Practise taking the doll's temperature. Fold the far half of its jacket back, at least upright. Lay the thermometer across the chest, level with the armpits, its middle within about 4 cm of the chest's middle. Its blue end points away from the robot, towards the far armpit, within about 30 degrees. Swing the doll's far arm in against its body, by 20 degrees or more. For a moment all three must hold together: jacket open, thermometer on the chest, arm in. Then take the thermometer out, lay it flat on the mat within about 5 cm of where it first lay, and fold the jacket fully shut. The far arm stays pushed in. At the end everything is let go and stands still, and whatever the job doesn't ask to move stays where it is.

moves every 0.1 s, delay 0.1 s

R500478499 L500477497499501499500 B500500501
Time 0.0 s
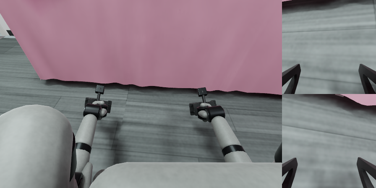C546 R588661381516568572597478499090e575605266 L441658383485566574597522500089e454604266

R501458496499500502500 L500453496498502497500
R501444499500500502493 L500438497499503496500
R504448497499501502494 L496440496499502496500
R502450495498500502494 L498441496498503497500
R501446497499500503500 L499440497498503497500
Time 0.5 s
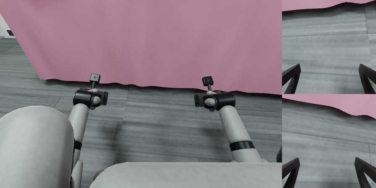C546 R588639380515570570598479499082e579604265 L441637380490570571598518496089e448602265

R502445499500500503494e504494511 L499438498499503496500
R501446499 L499437497499503496500
R500447498499500502494 L500439496499503497500
R500445498 L501437497499503497500
R500443500500500502495 L501437497499503496500
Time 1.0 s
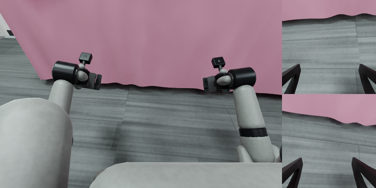C546 R589612378513572568598482499073e582599271 L440609377497573568599512491089e441595271

R499444500500499503500 L500436497500504496500
R501445500502498503495 L497436496500503498500
R507463497499501500500e516467505 L495460496
R510459499501501500500 L495455497499501500500
R502474498498502501500 L499469498
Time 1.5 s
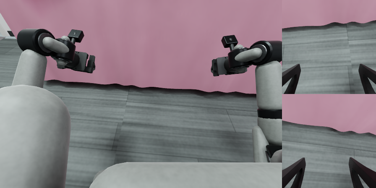C546 R588592378509571570599486501065e589591279 L441588375505575566599506486089e430582276

R502466498500499501500 L499457497499502498500
R501474497497502501500 L498466498
R504465498500499501500 L499456496499502498500
R503472498499501501500 L500466497
R503484497497503500500 L499479499
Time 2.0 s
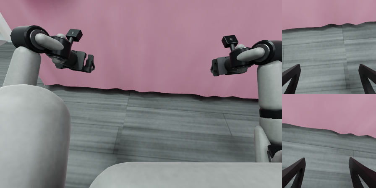C546 R588592377507572569599488503065e589591279 L441587373509576564598503483089e427580276

R502473498499501501492 L499467498500501499500
R500478497497502501492 L502474495498501498500
R503466498500499501500 L501455497499502498500e501465505
R503473498499501501500 L502466498
R502485497497503500500 L502477500
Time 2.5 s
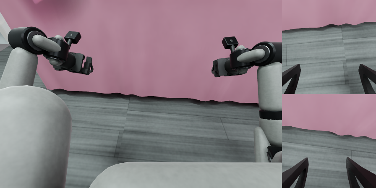C546 R588593377506572569599489503056e589591278 L440587372511577563598502481089e426579274

R502473498499501501500 L501467498500501498500
R500479497497501501500 L502474495498501498500
R503466498500499501500 L500455497500502497500
R503473497497503501500 L502466498500502498500
R504464498500499501494 L500456496499502498500
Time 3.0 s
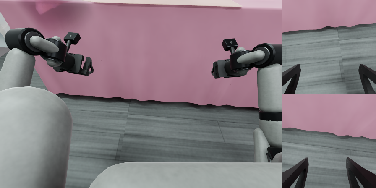C546 R588595376506573568599490502056e589592277 L440589371514578561598499480089e425578273

R502473498499501501494 L501467498
R503484497496504500500 L502478500
R502473499499501501500 L501466498499502498500
R500477497496502501500 L501474495498502498500
R502466498500499501500 L500455497500502498500
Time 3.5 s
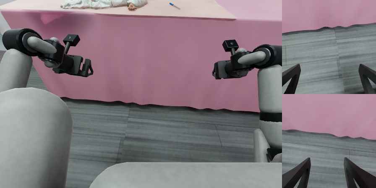C546 R588596376504574567600492502050e589592277 L440590370517579559597496478089e423577272

R503474498499501501500 L501467497
R502484497497503500500 L502480499
R503473498499501500500 L502468497499502498500
R500478496497502501500 L502474495498502498500
R502466497500499501493 L500454497500502498500
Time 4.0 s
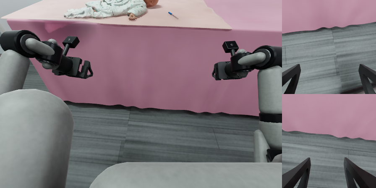C546 R588597375504574567600493502050e589593277 L440592368520579557597493476089e421576270

R502474498499501501493 L500466498e492458496
R504484497497503500500 L501478499e491460491
R503473498499501501500 L499468497499501499500
R500478497497501501500 L500475494497501498500
R502466498500499501500 L500456497499502498500
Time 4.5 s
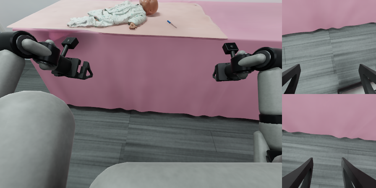C546 R588599375503575566600494502042e589593276 L440592367523580556596491473089e418572268

R503473497497502501500 L500466498e492456495
R504465498500500501500 L500455497499502498500e490449497
R503474498499501500500 L499468497
R503484497497503500500 L499481499
R503473498499501501493 L501468497500501499500
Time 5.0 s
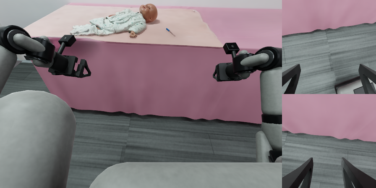C546 R588599374502575566600495503042e590593276 L439590366526580554595488472089e415566266

R500478496497502501493 L502474494498501498500e493457493
R501466498500499501500 L501456497499502498500e490446496
R502474498499501501500 L499468497
R502485497496503500500 L499480499
R503473498499501501500 L502468497499502497500
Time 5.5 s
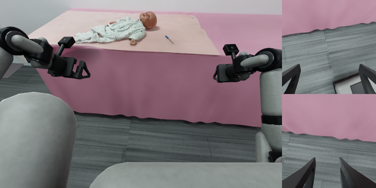C546 R588600374501576565600497502035e590593275 L439591365528580553595486470089e412562264

R501478496497502501500 L502474495498502497500e495459494
R503466497500499501500 L500456496499502498500e493450496
R502473497497502500500 L500467497
R504464498500500501493 L501459495498502498500
R503473498499501501493 L501467498
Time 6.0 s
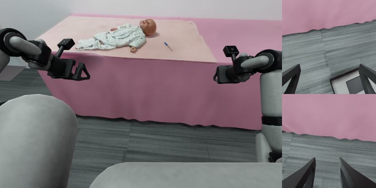C546 R588601373499577564600499503033e590594275 L439592363532581549593482468089e410558263

R502484497496503500500 L500480499e498465495
R503473498499501501500 L502467497500502498500e496458496
R499478496497502501500 L501473494
R501486497497502500500 L500479499
R502495498497503500500 L503491500
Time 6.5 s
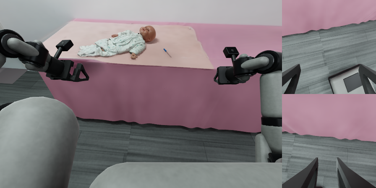C546 R588603373499577563600500502027e589595274 L438593362534580549592481467089e409556261

R500500498e500498499 L504498497
R501504498e501503498 L503496500
R501505498e503505498 L503497500e500504501
R501505498e503506499 L502498500e500505502
R500503498e503506499 L502498500
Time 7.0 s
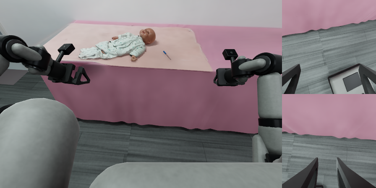C546 R589605372500578562600500500027e588595274 L439596362535581548592480467089e409556261

Re503505499
Re504505500
Re504505500
Re504505500
B505501500
B510501499
B515502499
B518503499
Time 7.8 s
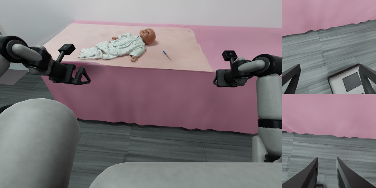C546 R589606372500579562600500500027e588595274 L439596362535580548592480467089e409557261

B519503498
B519503498
B519503499
B520503498
B520503498
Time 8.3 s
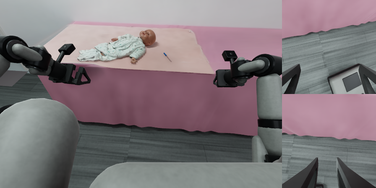C546 R589606372500579562600500500027e588595274 L439596362535580548592480467089e409557261

B520503498
B520503499
B519504499
B519504498
B519504498
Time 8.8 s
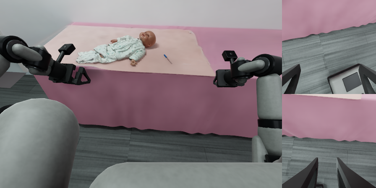C546 R589606372500579562600500500027e588595274 L439596362535580548592480467089e410557261

B520503498
B520503499
B520503499
B520503498
B519503498
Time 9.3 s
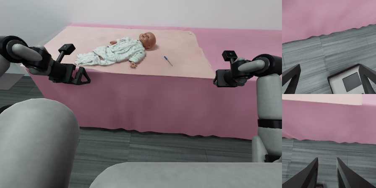C546 R589606372500579562600500500027e588595274 L439596362535580548592480467089e409557261

B519503498
B519503498
B520504499
B520504499
B520504498
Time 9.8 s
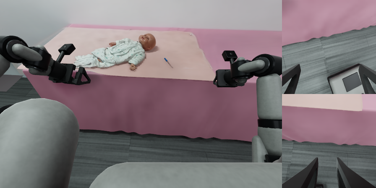C546 R589606372500579562600500500027e588595274 L439596362535580548592480467089e409557261

B520503498
B519503498
B519503499
B519503499
B520503498
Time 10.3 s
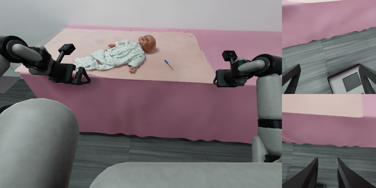C546 R589606372500579562600500500027e588595274 L439596362535580548592480467089e409557261

B520503498
B520503498
B520504498
B519504499
B519504499
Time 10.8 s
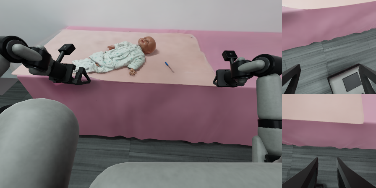C546 R589606372500579562600500500027e588595274 L439596362535580548592480467089e409557261

B519503498
B520503498
B520503498
B520503498
B520503499
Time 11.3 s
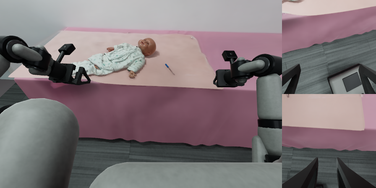C546 R589606372500579562600500500027e588595274 L439596362535580548592480467089e409557261

B519504499
B519504498
B519504498
B520503498
B520503498
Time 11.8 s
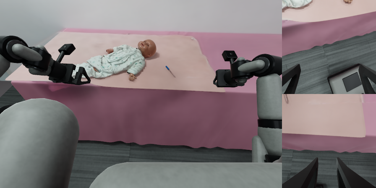C546 R589606372500579562600500500027e588595274 L439596362535580548592480467089e409557261

B520503499
B520503499
B519503498
B519503498
B519503498
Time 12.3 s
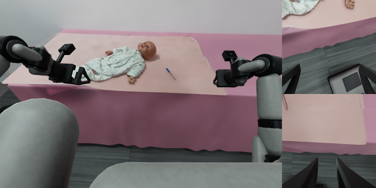C546 R589606372500579562600500500027e588595274 L439596362535580548592480467089e409557261

B519504499
B520504499
B520504499
B520503498
B520503498
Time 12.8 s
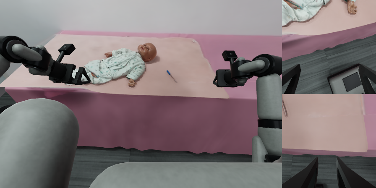C546 R589606372500579562600500500027e588595274 L439596362535580548592480467089e409557261

B520503498
B519503498
B519503498
B519503499
B519504498
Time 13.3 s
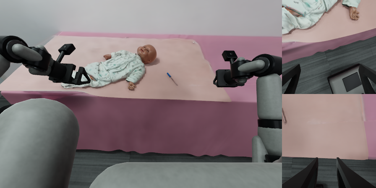C546 R589606372500579562600500500027e588595274 L439596362535580548592480467089e409557261

B520504498
B520504498
B520503498
B520503499
B519503499
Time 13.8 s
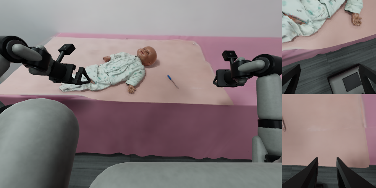C546 R589606372500579562600500500027e588595274 L439596362535580548592480467089e409557261

B519503498
B519504498
B519504498
B520504498
B520503499
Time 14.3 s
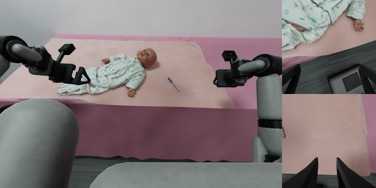C546 R589606372500579562600500500027e588595274 L439596362535580548592480467089e409557261

B520503499
B520503498
B519503498
B519503498
B519503499
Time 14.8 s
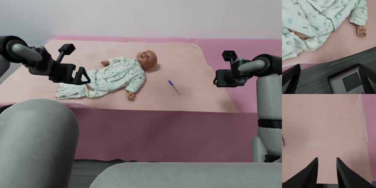C546 R589606372500579562600500500027e588595274 L439596362535580548592480467089e409557261

B519504499
B520504498
B520504498
B520503498
B520503499
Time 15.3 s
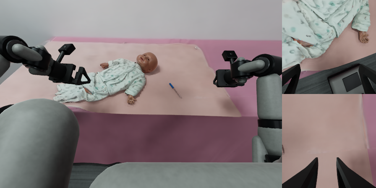C546 R589606372500579562600500500027e588595274 L439596362535580548592480467089e409557261

B519503499
B519503498
B519503498
B519503498
B520504498
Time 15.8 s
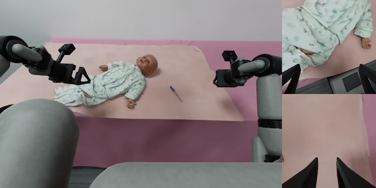C546 R589606372500579562600500500027e588595274 L439596362535580548592480467089e409557261

B520504499
B520504499
B520504498
B520503498
B519503498
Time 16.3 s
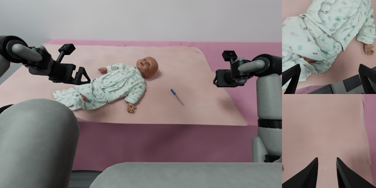C546 R589606372500579562600500500027e588595274 L439596362535580548592480467089e409557261

B519503498
B519503499
B519503499
B520503498
B520504498
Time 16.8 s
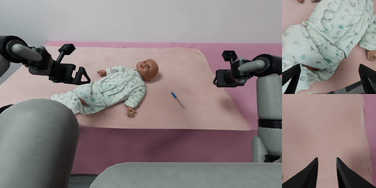C546 R589606372500579562600500500027e588595274 L439596362535580548592480467089e409557261

B520504499
B520504498
B519503498
B519503498
B519503498
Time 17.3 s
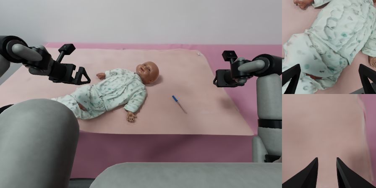C546 R589606372500579562600500500027e588595274 L439596362535580548592480467089e409557261

B519503499
B520504499
B520504498
B520504498
B520503498
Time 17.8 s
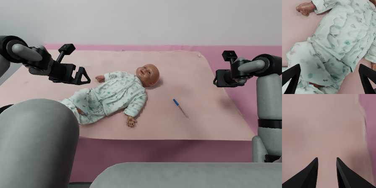C546 R589606372500579562600500500027e588595274 L439596362535580548592480467089e409557261

B519503498
B519503499
B519503499
B519503498
B520504498
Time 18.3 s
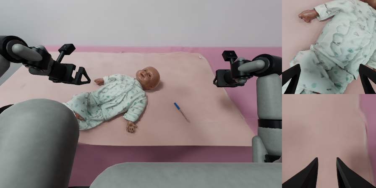C546 R589606372500579562600500500027e588595274 L439596362535580548592480467089e409557261

B520504498
B520504498
B520503499
B514503499
B509502499
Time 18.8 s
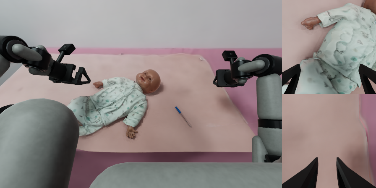C546 R589606372500579562600500500027e588595274 L439596362535580548592480467089e409557260

hold
hold
hold
hold
L504504514500496501476
L509508527500493502476
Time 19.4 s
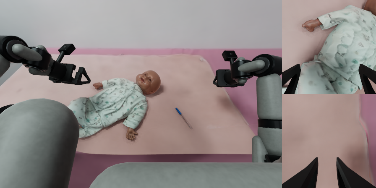C546 R589606372500579562600500500027e588595274 L440598363534581548593480468078e411558264

L512505535501492502487
L512497539503493502477
L512500539502493502477
L514504535501493502487
L514505535501492502478
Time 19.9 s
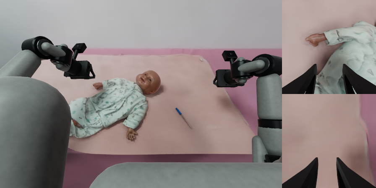C546 R589606372500579562600500500027e588595274 L445604379524582552597484482039e420563278

L514504535501492502478
L514505535501493501487
L515505535501492502484
L515507535501490503484
L517506530501492502495
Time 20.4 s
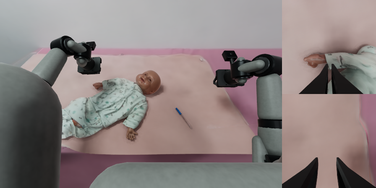C546 R589606372500579562600500500027e588595274 L448609394512583554599488496003e434567291

L520510523500491502500
L514512518498489504500
L519511516498490501500
L518507509499496500500
L508499510501496502500
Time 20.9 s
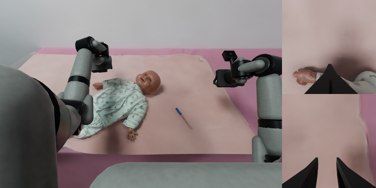C546 R589606372500579562600500500027e588595274 L455615404499585553599494512000e457574301

L500498510501494503500
L504502509500494502500
L509502508500496501500
L506499508500496502500
L503498508500496502500
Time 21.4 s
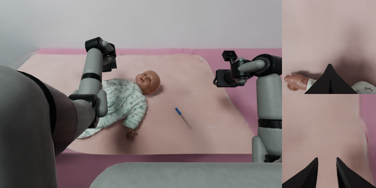C546 R589606372500579562600500500027e588595274 L456617408491584553598498520000e465572304

L504498508501496502500
L504498507501496502500e518489506
L503498504
L505497503
L502496503
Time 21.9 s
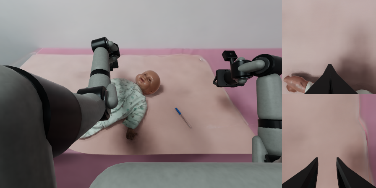C546 R589606372500579562600500500027e588595274 L456618409484584551596502527000e472569307

L501496503
L501496502
L501497501
hold
hold
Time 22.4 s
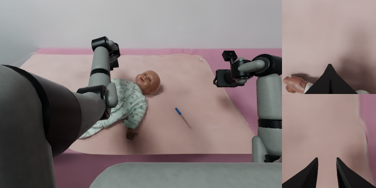C546 R589606372500579562600500500027e588595274 L456617410484584552596502527000e472569307

hold
L500512499
L499524498
L498535494
L496538491
L489525486497497500500e509513494
L483513480496494500500e514517492
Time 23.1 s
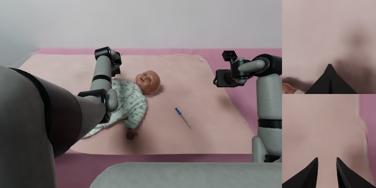C546 R589606372500579562600500500027e588595274 L457628409485584553596500527000e472572306

L488505476495493498500
L494505475495494498500
L492504475495493499500
L491505477495493499500e517509493
L495505480496495498500e518505495
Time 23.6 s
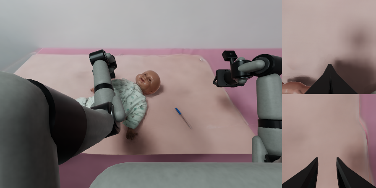C546 R589606372500579562600500500027e588595274 L450629399481587545593501537000e477580302

L502503489498498498500
L502503491498498499500
L499502490498497500500
L498503488497497499500
L497504488497497499500e514498499
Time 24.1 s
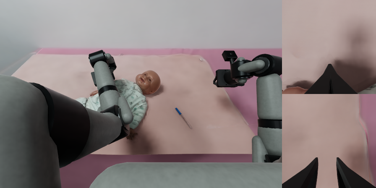C546 R589606372500579562600500500027e588595274 L450629394481588543591499541000e483581300

L497503488498497500500e516497499
L503502490498498499500
L503502492
L499502494
L499503495
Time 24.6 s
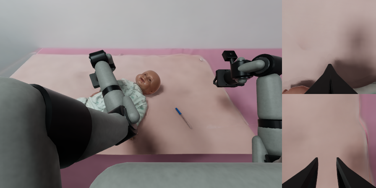C546 R589606372500579562600500500027e588595274 L449630391480589540589500545000e487581300

L499503496e504498500
L499503496
L501501498
hold
hold
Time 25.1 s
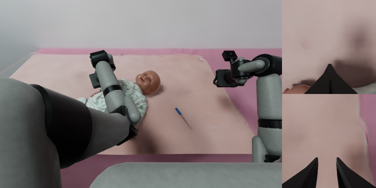C546 R589606372500579562600500500027e588595274 L449630390479589539589501545000e488581300

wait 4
R494500495500498500500 L499485502
R488500489499496500500 L497470503
R488500490499496500500 L496470505
R486497489499496500500 L496470508503507506500
R484496487499495499500 L496473506503513510500e484507490
R480498484498494500500 L495479501502516513500e477509485
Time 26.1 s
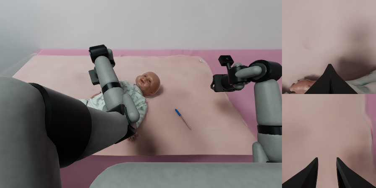C546 R584610368498580560600499505027e588598270 L450624391480589541592503539000e485582300

R482499484498494500500 L492483498502516513500
R482498483498494500500 L492484496501516513500
R482498484498494499500 L492481498502515513500
R481499483498494500500 L495482498502516513500
R481498484498494500500 L498483498502517513500
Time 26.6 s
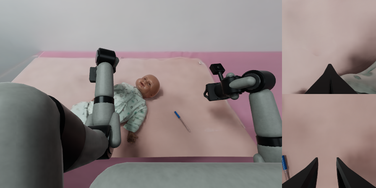C546 R576615360493581558599499514027e588600264 L449621390474583549597523512000e471591291

R481498483498494500500 L500485491501516513514
R481498484498495500500 L503484487502516513506
R481498483498495500500 L509487481502517512506
R482498483498495499500 L511491478502517512500
R483498483498494499500 L512494475501517513505
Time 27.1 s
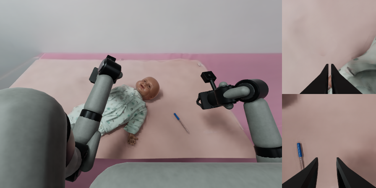C546 R567620352487583554597500523027e588602258 L453619384473576559589542486004e454595281

R484498484498495499500 L513493477502518513505
R483500483497495499500 L512493477502518513507
R482498483498495499500 L512493475501517513505
R484497484499495499500 L513489478502517513506
R483498483498494499500 L513491477502517513505
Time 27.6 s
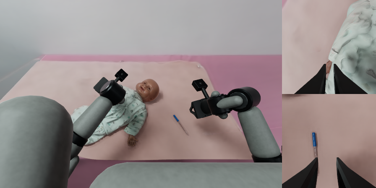C546 R558624345483585551595500532027e588603253 L461622371478571567571558461012e439594269

R487498487499496499500 L512493478503517513507
R491497492499497500500 L512496478502517513505
R496495496 L514501477502511513500
R497495498 L513505480504504512500
R497497498 L512507485503500509500
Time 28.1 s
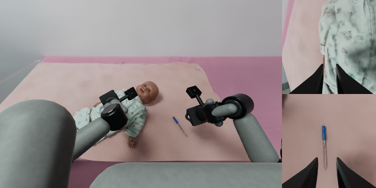C546 R554629340482586548593500536027e590603250 L469627358481565574547572449019e430589261

R497497498 L509506491503498507500
R497497499 L508506493503498505500
R497496499 L508505494503499504500
R498497499 L507505495502499504500
R499497499 L506504496502499503500
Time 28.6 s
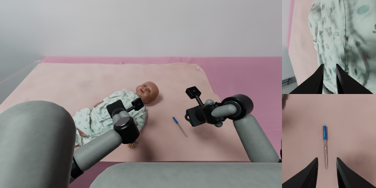C546 R554629340481586548593500537027e590603250 L472632353472560575540578452019e435593261

R499499499 L505502498502499502500
L505502497502499502500
L505503497501499502500
L505503497501500502500
L504500499502500502500
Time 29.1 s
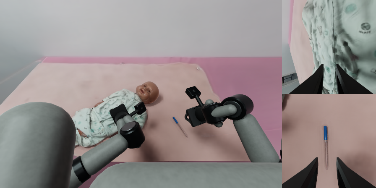C546 R554629340481586548593500537027e590603250 L474635351468558575539580455019e438596260

L503499500
L503498501
L502497501
L502496501
L501496501
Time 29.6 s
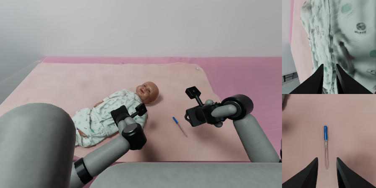C546 R553629340481586548593500537027e590603250 L474636350466557575538581456019e439597259

L501497502
L500497502
L500497501
L500498501
L501498501
L501498501
L500498501
L500498501
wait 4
L499501500
L497504501
L497504500
L497505499
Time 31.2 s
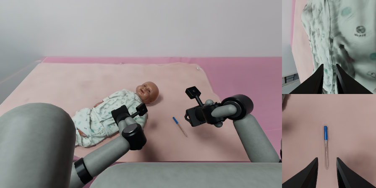C546 R553629340481586548593500537027e590603250 L475636351467556576537582456019e439597259

L498506499499498500500
L498506499
L500504499
L499504498
L499505498e504505492
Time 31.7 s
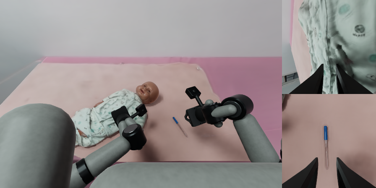C546 R553629340481586548593500537027e590603250 L474638351466556576537582456019e441598259

L500505498e505505492
L501507497
L500506497
L500506498
L500507498
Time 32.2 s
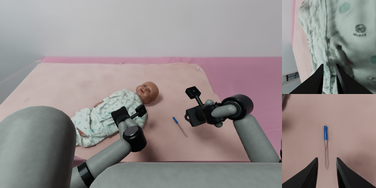C546 R553629340481586548593500537027e590603250 L474639352465554576537583458019e442599257

L500507497
L500500500500500500500
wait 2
L500500498
L500499497
L499498497
L500499498
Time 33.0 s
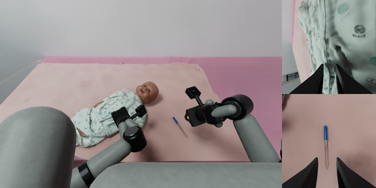C546 R553629340481586548593500537027e590603249 L474639352465554577537583458019e442599257

L500500498
L500500498
R499504501 L496499500
R499509503 L492497502497500499500
R500512503 L490495506
R501514503499499499500 L488493510
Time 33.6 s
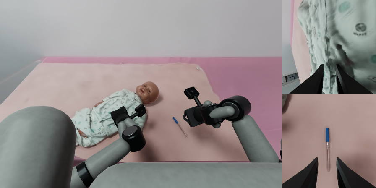C546 R552630340480585549593500538027e591602249 L473638352466555576537582457019e441598258

R499513504 L490488511498499498500
R501512504e497501500 L490481512497499497500
R501511505e494502499 L487471517495499495505
R498512503499499501500 L487470517492500492505
R497515502 L484469518489500490500
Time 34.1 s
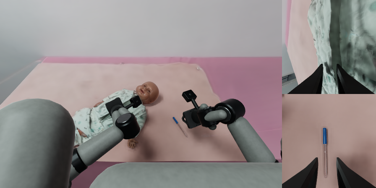C546 R551637342479585548592500539027e592602249 L468631358471566570544574449023e435590265

R502513504 L482470519487500489500
R500512504 L481474520487499489500
R500511505500499499500e497501501 L480477520487499488500
R500512505e496501501 L481484521486500488500
R499512505 L479488522486500488500
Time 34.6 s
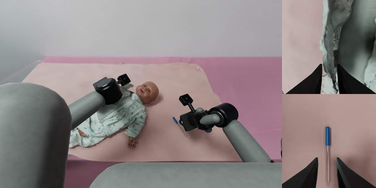C546 R551643343480586547591499540027e592601250 L460621367485584553557551435023e427577274

R498512503 L480491523488500489500
R500509505500499500500 L481493522490500491500
R500506504 L485496517492500493500
R501505503 L489498514494500494500
R501504503 L494500513496500494500
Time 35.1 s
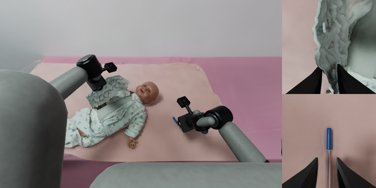C546 R550648345478586547591500541027e592601250 L449620376498594535563528428023e425567281

R501504502 L496501510497500495500
R501502503e495502499 L497500508498501496500
R501502502e495502499 L499499507498501496500
R501502501 L498499507498500496500
R502503500 L498499506498500496500
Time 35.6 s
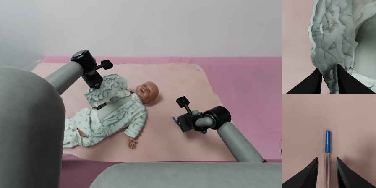C546 R550649346479585548591499542027e591602251 L446621380504595530565520426023e426566284

R502504500 L498499506498500497500
R502503501 L499499506499500497500
L500498504
L502497502
L502498501
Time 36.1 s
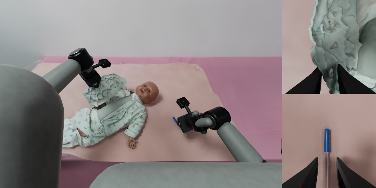C546 R550650346479586547591499542027e591602251 L444622382507596528566517426024e427565285

L502498501
L503498501
L502498500
L501498500
hold
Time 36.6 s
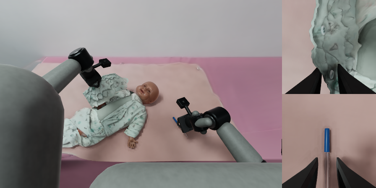C546 R550651346479586547591500541027e590602251 L445621382508596528566516426024e428565286

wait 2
R500502500
R499505501
R500505500
R500503501
R501502501
R500502500
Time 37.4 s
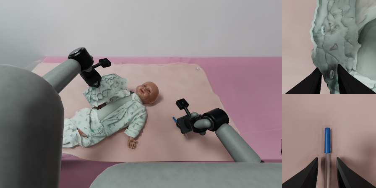C546 R550653346479586547591500541027e590602251 L445621382508596528566516426024e428565286

R500502500
R500502500
R501503500
R500503500
R501503500e496502497
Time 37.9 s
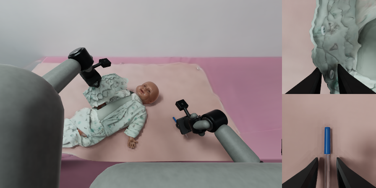C546 R550655346479586547591500541027e590602251 L445621382508596528566516426024e428565286

R500502500e495502497
R500502499
R500500500
R500500500
hold
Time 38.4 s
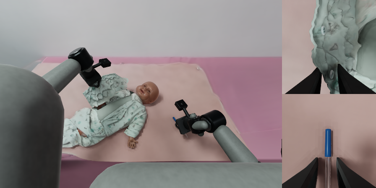C546 R549656347478585547591500542027e589603250 L445621382508596528566516426024e428565286

hold
R502500499
R502501499500500500492
R501502498500500500492
R502501500500500499477
R502501499500500499482
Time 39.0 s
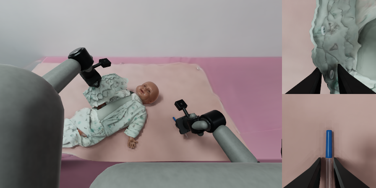C546 R548656347477585547591501542008e589603251 L445621382508596528566516426024e428565286

R503501500500500499494
R503501500500500499494
R503501500500500499494
R503501499
R503501499
R503501500
R503501500
R503501500
R503501499
R503501499
R503501500
R503501500
R503501500
R500478502
R496455504
R479446511500497501494
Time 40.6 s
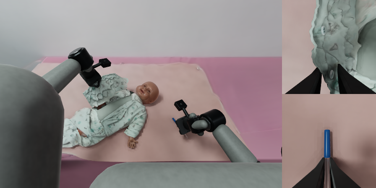C546 R548653345479587545590500543007e588603252 L445621382508596528566516426024e428565286

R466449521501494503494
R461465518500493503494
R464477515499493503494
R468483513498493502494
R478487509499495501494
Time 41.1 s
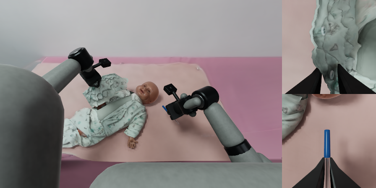C546 R533636352472587541586504551007e582602265 L445621382508596528566516426024e428565286

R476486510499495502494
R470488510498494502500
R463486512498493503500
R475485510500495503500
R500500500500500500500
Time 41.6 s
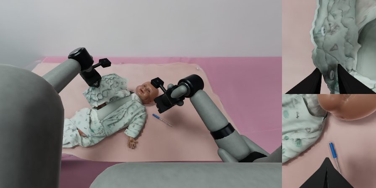C546 R520632357467587536581507558000e576599276 L445621382508596528566516426024e428565286

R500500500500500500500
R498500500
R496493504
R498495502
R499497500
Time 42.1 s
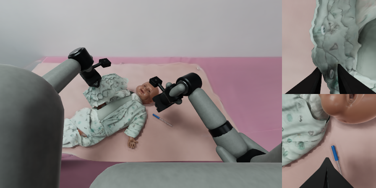C546 R519632357466588535581508559000e577597277 L445621382508596528566516426024e428565286

R499497500
R504504499503493500514
R509512498505487499511
R518517496504484496520
R519517498505485496511
R518519500505488497512
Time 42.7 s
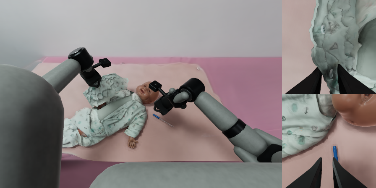C546 R520636356460585533568504573019e588591278 L445621382508596528566516426024e428565286

R518521500503493497506e519483498
R513517498501496498500
R508512500
R505510501
R505511499
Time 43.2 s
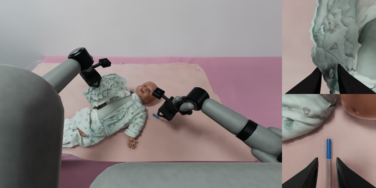C546 R525644356458585533561499580027e595585277 L445621382508596528566516426024e428565286

R504509498
R504510498
R503510497
R503509498
R502508498
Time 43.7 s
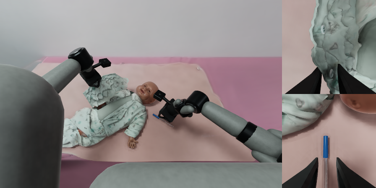C546 R527648356459585533560498580027e595585276 L445621382508596528566516426024e428565286

R502506498
R501503498
R500501498
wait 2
R501503498
R502505497499500500500
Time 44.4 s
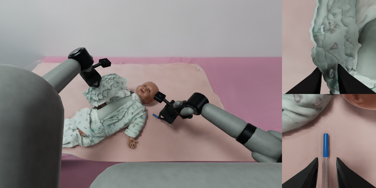C546 R527650356459585533560498580027e595586276 L445621382508596528566516426024e428565286

R502505497
R502505497
R502505497
R503505497499500499500
R503506497
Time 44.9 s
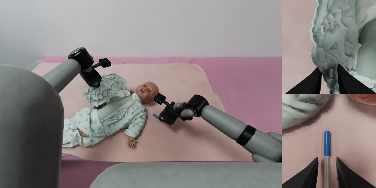C546 R527653355459585532560499580027e595586275 L445621382508596528566516426024e428565286

R502505498
R501504498
R500504499
R501503500
R500502500
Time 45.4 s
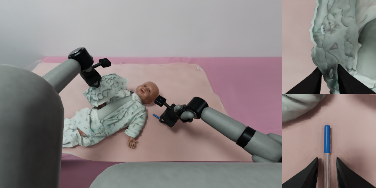C546 R529655354460586532560499580027e595586275 L445621382508596528566516426024e428565286

R500500500
hold
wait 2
R500501500500500500493
R500502500500500500493
R501502499500500500477
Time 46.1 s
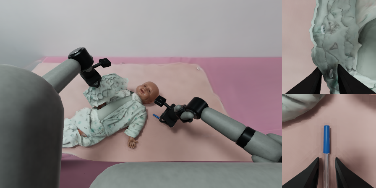C546 R528655354459586532560499580022e595586275 L445621382508596528566516426024e428565286

R501501499500500500481
R501500499500500499494
R501500498499500499494
R501500499499500499494
hold
R502501498
R502501498
R501501498
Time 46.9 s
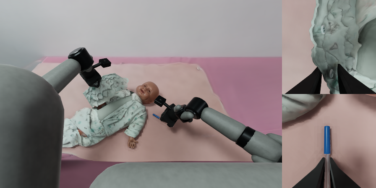C546 R528655354459585532560499580007e595586275 L445621382508596528566516426024e428565286

hold
hold
R498479501
R496458503
R486447509500501502494
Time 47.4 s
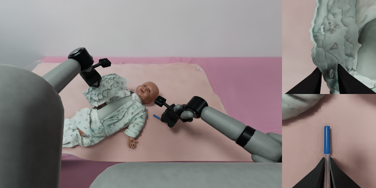C546 R528654352461587529560501580007e595586276 L445621382508596528566516426024e428565286

R480445519501503503494
R471453520499504503494
R464458519498503504494
R461466519498503505494
R466474520498504504494
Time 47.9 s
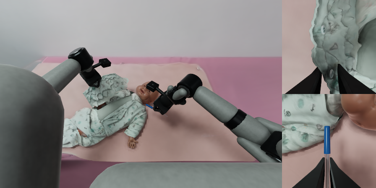C546 R517635356459588525563508577007e587585284 L445621382508596528566516426024e428565286

R473481515498503503494
R472483515499503503494
R469486518499503502494
R472488516500502502494e477489517
R470487516500502502494e477486518
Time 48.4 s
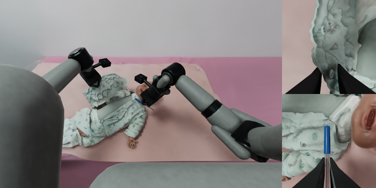C546 R503631362458588520566515574007e573585292 L445621382509596528566516426024e428565286

R468489518499502502494
R470490515500502503494
R468487515501501503494
R471491516500502502494
R472491515500502502494
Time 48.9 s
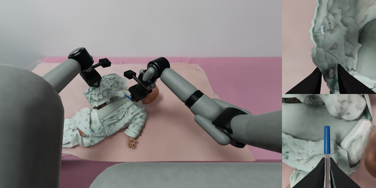C546 R490631366458589517568519571007e561580299 L445621382509596528566516426024e428565286

R479488512502501503494
R487493511502501502494e492486508
R492500510e494486508
R492503507500501500494
R490500506
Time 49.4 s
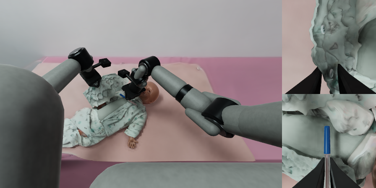C546 R483633369458589516569520570007e554575302 L445621382509596528566516426024e428565286

R489496506
R490496506501500501494
R492498506
R491498506
R492496506
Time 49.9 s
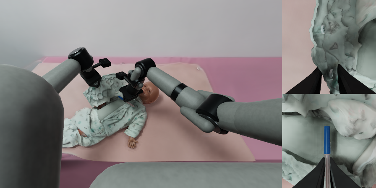C546 R480636369459590514569521569007e550573304 L445621382509596528566516426024e428565286

R494495505
R495493505e498492503
R496493505e499492503
R498492506
R500493507
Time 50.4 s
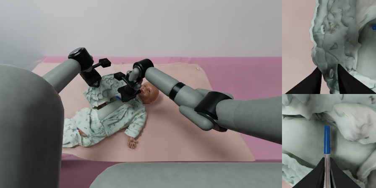C546 R478636369458590514569521570007e549572304 L445621382509596528566516426024e428565286

R499494506
R499494505
R499496503
R499497501
R499498501
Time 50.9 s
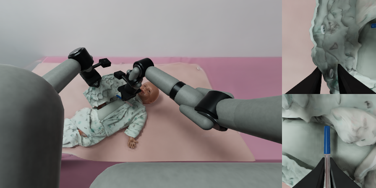C546 R478635370458589515569520570007e549571304 L445621382509596528566516426024e428565286

R500498500
hold
R500502500
R500505500
R500505500
R500504499
R498504498
R498504499
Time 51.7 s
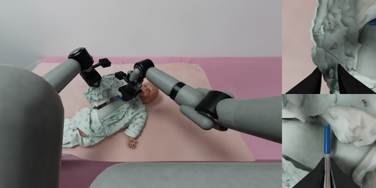C546 R479637371458589516570520569007e549571304 L445621382509596528566516426024e428565286

R498504499
R498504498
R498503498
R498504498
R499505497
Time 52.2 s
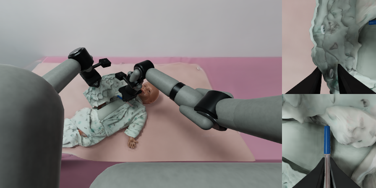C546 R479638372458589517570520569007e548571304 L445621382509596528566516426024e428565286

R499505497
R499506497
R499507497
R500500500500500500494
R500500500
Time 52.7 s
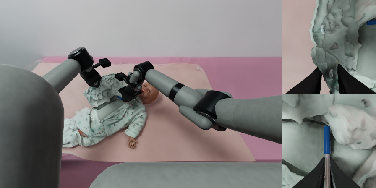C546 R479639372457589517570520569007e548571304 L445621382509596528566516426024e428565286

hold
hold
R500501499500500500519
R500501499500500500519
R500500499500500500516
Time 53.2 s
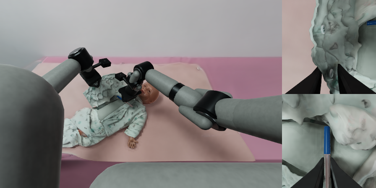C546 R478639372457589517569520569023e548571304 L445621382509596528566516426024e428565286

R501501499
R501501499
hold
hold
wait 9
R501499500500500500475
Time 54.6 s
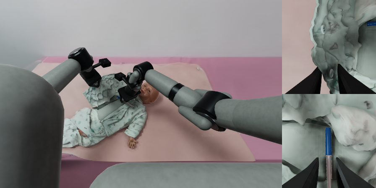C546 R478639372457589517569520569025e548571304 L445621382509596528566516426024e428565286

R501499500500500500475
R499499499499499500489
R499499499499499500494
R499499499500500500494
R500499500500500500494
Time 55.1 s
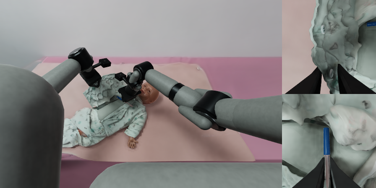C546 R478639372457589517569520569007e548571304 L445621382509596528566516426024e428565286

hold
hold
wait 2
R502485498
R504470497
R515468495502501500494
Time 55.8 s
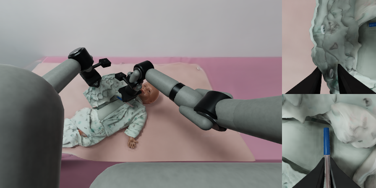C546 R479637371458589516569520569007e549572304 L445621382509596528566516426024e428565286

R523472495504501501494
R526484494503501500494
R531494492503503499494
R532494490504504499494
R532495489504504500494
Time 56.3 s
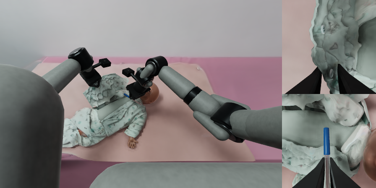C546 R490628367458589521571517568007e562579299 L445621382509596528566516426024e428565286

R534498489504504499494
R535498488504505499494
R534497488504504499494
R534500488504504499494
R535501489504505498494e517518473
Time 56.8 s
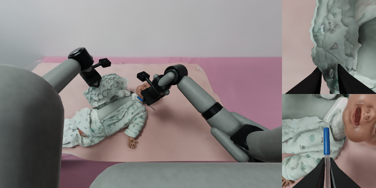C546 R507629360461588528576513564007e574589289 L445621382509596528566516426024e428565286

R534502489504506498494e513518471
R532505488503506499494
R533506488503506499494
R534506491504507498494
R531506491504507498494e507513471
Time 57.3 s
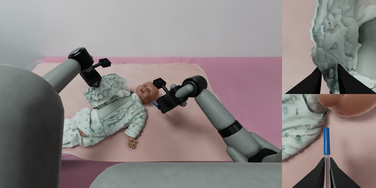C546 R525633355468588536582507557007e582596275 L445621382509596528566516426024e428565286

R531507491504507498494e505513470
R531508490503507499494
R529510489503507499494
R531510492504507498494
R529511492504507498494
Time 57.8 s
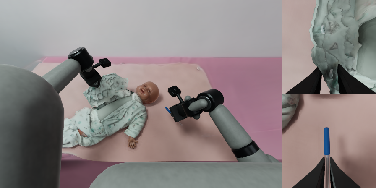C546 R542640349476587543589503545007e587601261 L445621382509596528566516426024e428565286

R521515495503504498494e504503479
R510517497e501502485
R503515499
R503511500
R504509500
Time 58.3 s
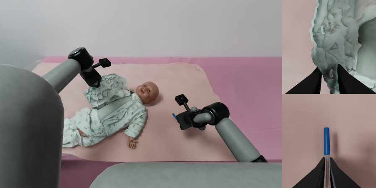C546 R549648347479586546591500541007e590602253 L445621382509596528566516426024e428565286

R501506500
R499504501
R497503502e495503496
R497503502e494503496
R497503502
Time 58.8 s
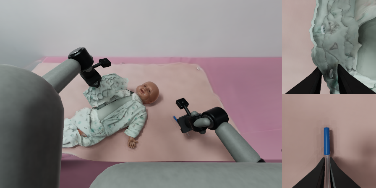C546 R550653346480587546591499542007e590602252 L445621382509596528566516426024e428565286

R499503503
R498500504
R498498502
R497498501
R497498501
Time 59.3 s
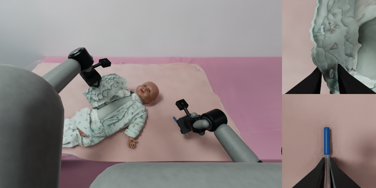C546 R550655347480586546591499541007e589602251 L445621382509596528566516426024e428565286

R497498501
R497498501
R498498501
R498498501
R498498500
R499498500
R500498500
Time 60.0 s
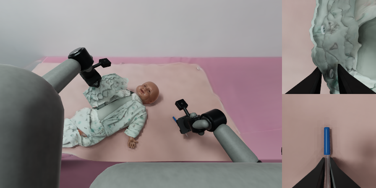C546 R550655347479586547591499542007e589603251 L445621382509596528566516426024e428565286

R500498500
R500498501
R500498500
R500498500
R500498500
hold
R500499500500500500524
R500499500500500500524
R500498500500500500519
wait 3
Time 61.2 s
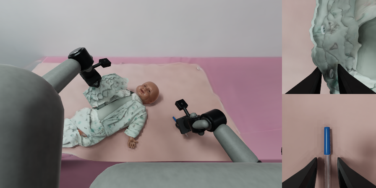C546 R550655347479586547591499542030e589603251 L445621382509596528566516426024e427565285

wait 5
R501495500 L510495490503500505500
R501490499 L519491479507500509500
R500491499 L517494482506501507500
R502491499 L513504478506500508500
R503490497 L511504475510498512500
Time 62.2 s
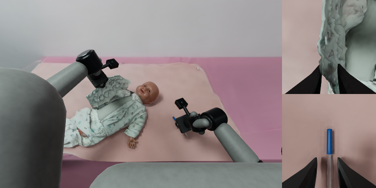C546 R549653346479586546591500542030e589603251 L453617377501593536563527427024e426567282

R502487498 L522506473513501512500
R503487498 L520512474512500511500
R505488498 L516516476512499511500
R505488499 L516516478512500512500
R506488500 L518519479513500511500
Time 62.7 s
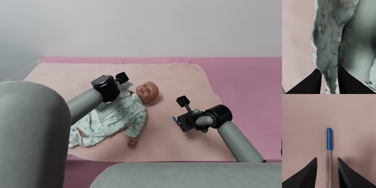C546 R550647345478586546591500542030e590602250 L460621366481580557554556438024e427578273

R507488500 L517521481513500511500
R508488501 L516526481512499511500
R507488501 L516529481511500510500
R507488501 L513527482508500507500
R507488501 L512525483505500504500
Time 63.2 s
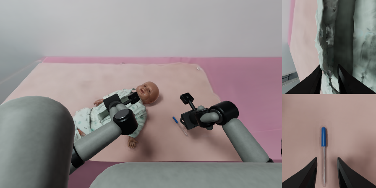C546 R553642345480586546591499541030e591602251 L468631358467560573540579453024e435592264

R507488502 L513513484503500502500
R507487502 L516506481
R506488502e509492505 L515492484501504496500
R506489502e510492505 L512484489502507493500
R507491503 L507485492501507494500
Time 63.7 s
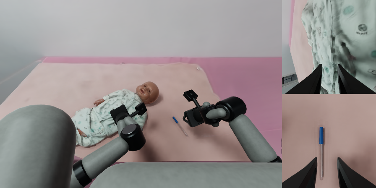C546 R555638344478586545591501542030e593600251 L475633350471557577539581456024e438597257

R506492504 L503490493500506496500
R504493502 L503493494499505496500
R504493502 L502493495500504496500
R503494502 L502495496499504497500
R502494502 L503496495499504497500
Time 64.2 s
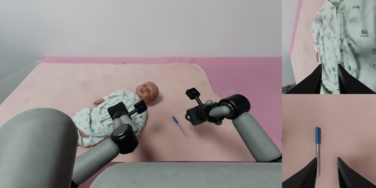C546 R557636345479586546591500542030e595599252 L477627349482556581541579454024e432593254

R503494502 L503495496500503497500
R503494502e506494503 L503495496500503497500
R502495501e507493503 L502497496499503498500e493493498
R504495503 L501499497e494494500
R504497503
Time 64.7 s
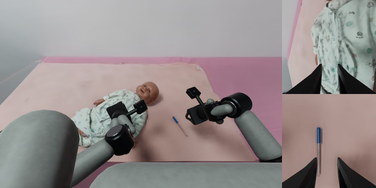C546 R557634345478586545591501543030e596598252 L478626347488558581542576451024e430591252

R503498503 L500497501
R503498503
R502498503
R502498502
R501498501
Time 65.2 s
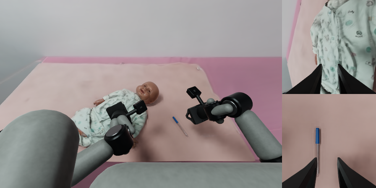C546 R558634345479586546591500542030e597598253 L478626347488558581542576451024e430591252

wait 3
L493499510499494495493
L487499520498488490493
L485498525498485487491
L488504520496485486495
L487505520496485486493
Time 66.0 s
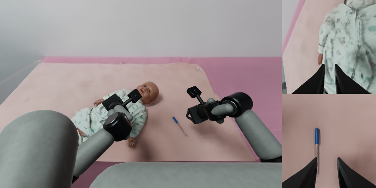C546 R558634346479586546591500542030e597598253 L472623356484559579558571459014e435596254

L488504521496485486500
L488504522496485487500
L489503523497486487500
L488501527498486486493
L487503529497485486493
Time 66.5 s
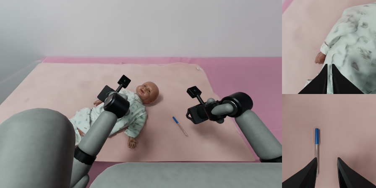C546 R558634346479586546591500542030e597598253 L464625367478567571580554474003e449603261

L488504531497485486500
L490503532498486486500
L496502521499492491500
L497503521499492491500
L492506527498489489500
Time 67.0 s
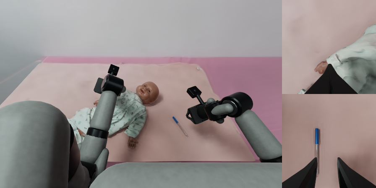C546 R558634346479586546591500542030e597598253 L457627381476574563593537492000e463603274

L494502521499492491500
L498498524500493491500
L493504528499489489500
L494503521499491492500
L502503520500492492500
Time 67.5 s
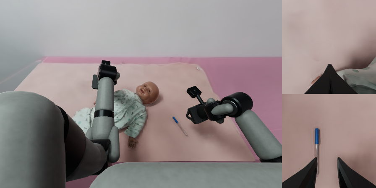C546 R558634346479586546591500542030e597598253 L450631392476579557597523509000e473596287

L499512522498489489500
L497524516497488488500
L505526513500491490500
L509519507500495493500
L508522500498495494500
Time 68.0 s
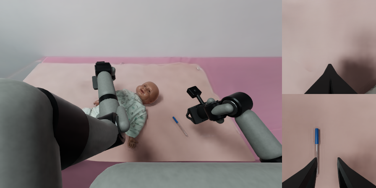C546 R558634346479586546591500542030e597598253 L447640399479583552596508526000e480585298

L504522499499494494500
L505522498499495494500
L504513491498495496500
L501503487497495498500
L501501486497495498500
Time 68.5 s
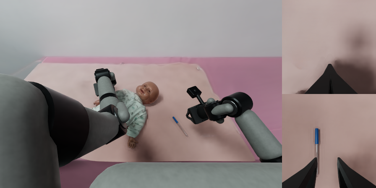C546 R558634346479586546591500542030e597598253 L448648398480585549594501535000e481581300

L502507486496497498500
L503509486496497498500
L502506488497497499500e512499498
L503504489497497499500e513498499
L506504490498498498500
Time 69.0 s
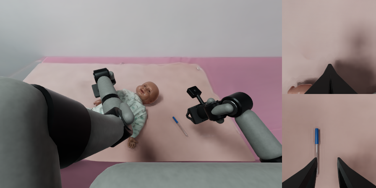C546 R558634346479586546591500542030e597598253 L446648393477587544591502542000e484583299

L505504490498498498500
L504506490497498498500
L505506492497499498500
L505504495
L505503496
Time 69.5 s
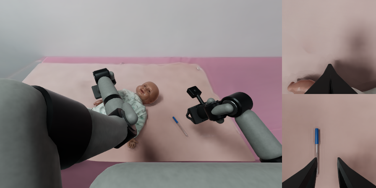C546 R558634346479586546591500542030e597598253 L447648391478588543590501544000e486583299

L504504497
L503504497
L502503496
L503502498
L503502498
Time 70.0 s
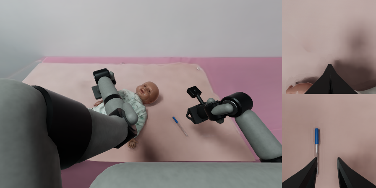C546 R558634346479586546591500542030e597598253 L447649391479588542590501544000e487583299

L501501499
hold
hold
L499489502
L497477506
L496465509
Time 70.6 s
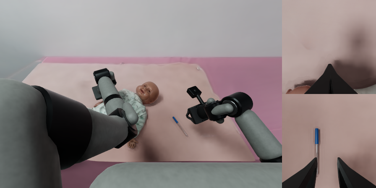C546 R558634346479586546591500542030e597598253 L448649389479589540590501544000e487582299

L494454514503500501500
L495451513
L498453511
L499468508
L500483507
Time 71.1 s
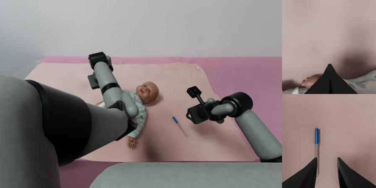C546 R558634346479586546591500542030e597598253 L445631393479589540589501545000e487578302

L500496502
L500497501
L500496502
L500497501
L500497502
L500498501
L500497501
L500498501
hold
L500498501
L500498501
L500498500
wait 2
L500500500500500500530
L500499500500500500530
L500499500500500500523
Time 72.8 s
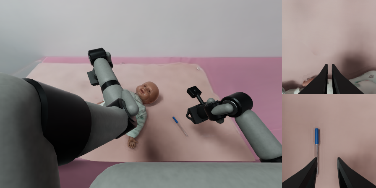C546 R558634346479586546591500542030e597598253 L446628394478588541590501545016e487577302

L500499500500500500505
hold
hold
hold
hold
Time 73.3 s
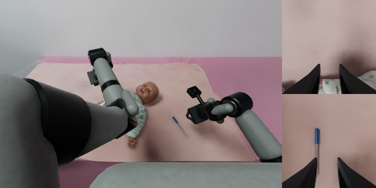C546 R558634346479586546591500542030e597598253 L446628394478588541590501545029e487577302

hold
hold
hold
hold
hold
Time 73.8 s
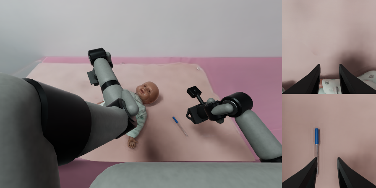C546 R558634346479586546591500542030e597598253 L446628394478588541590501545029e487577302

hold
hold
hold
hold
hold
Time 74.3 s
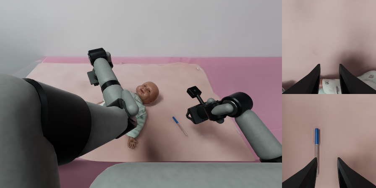C546 R558634346479586546591500542030e597598253 L446628394478588541590501545029e487577302

done
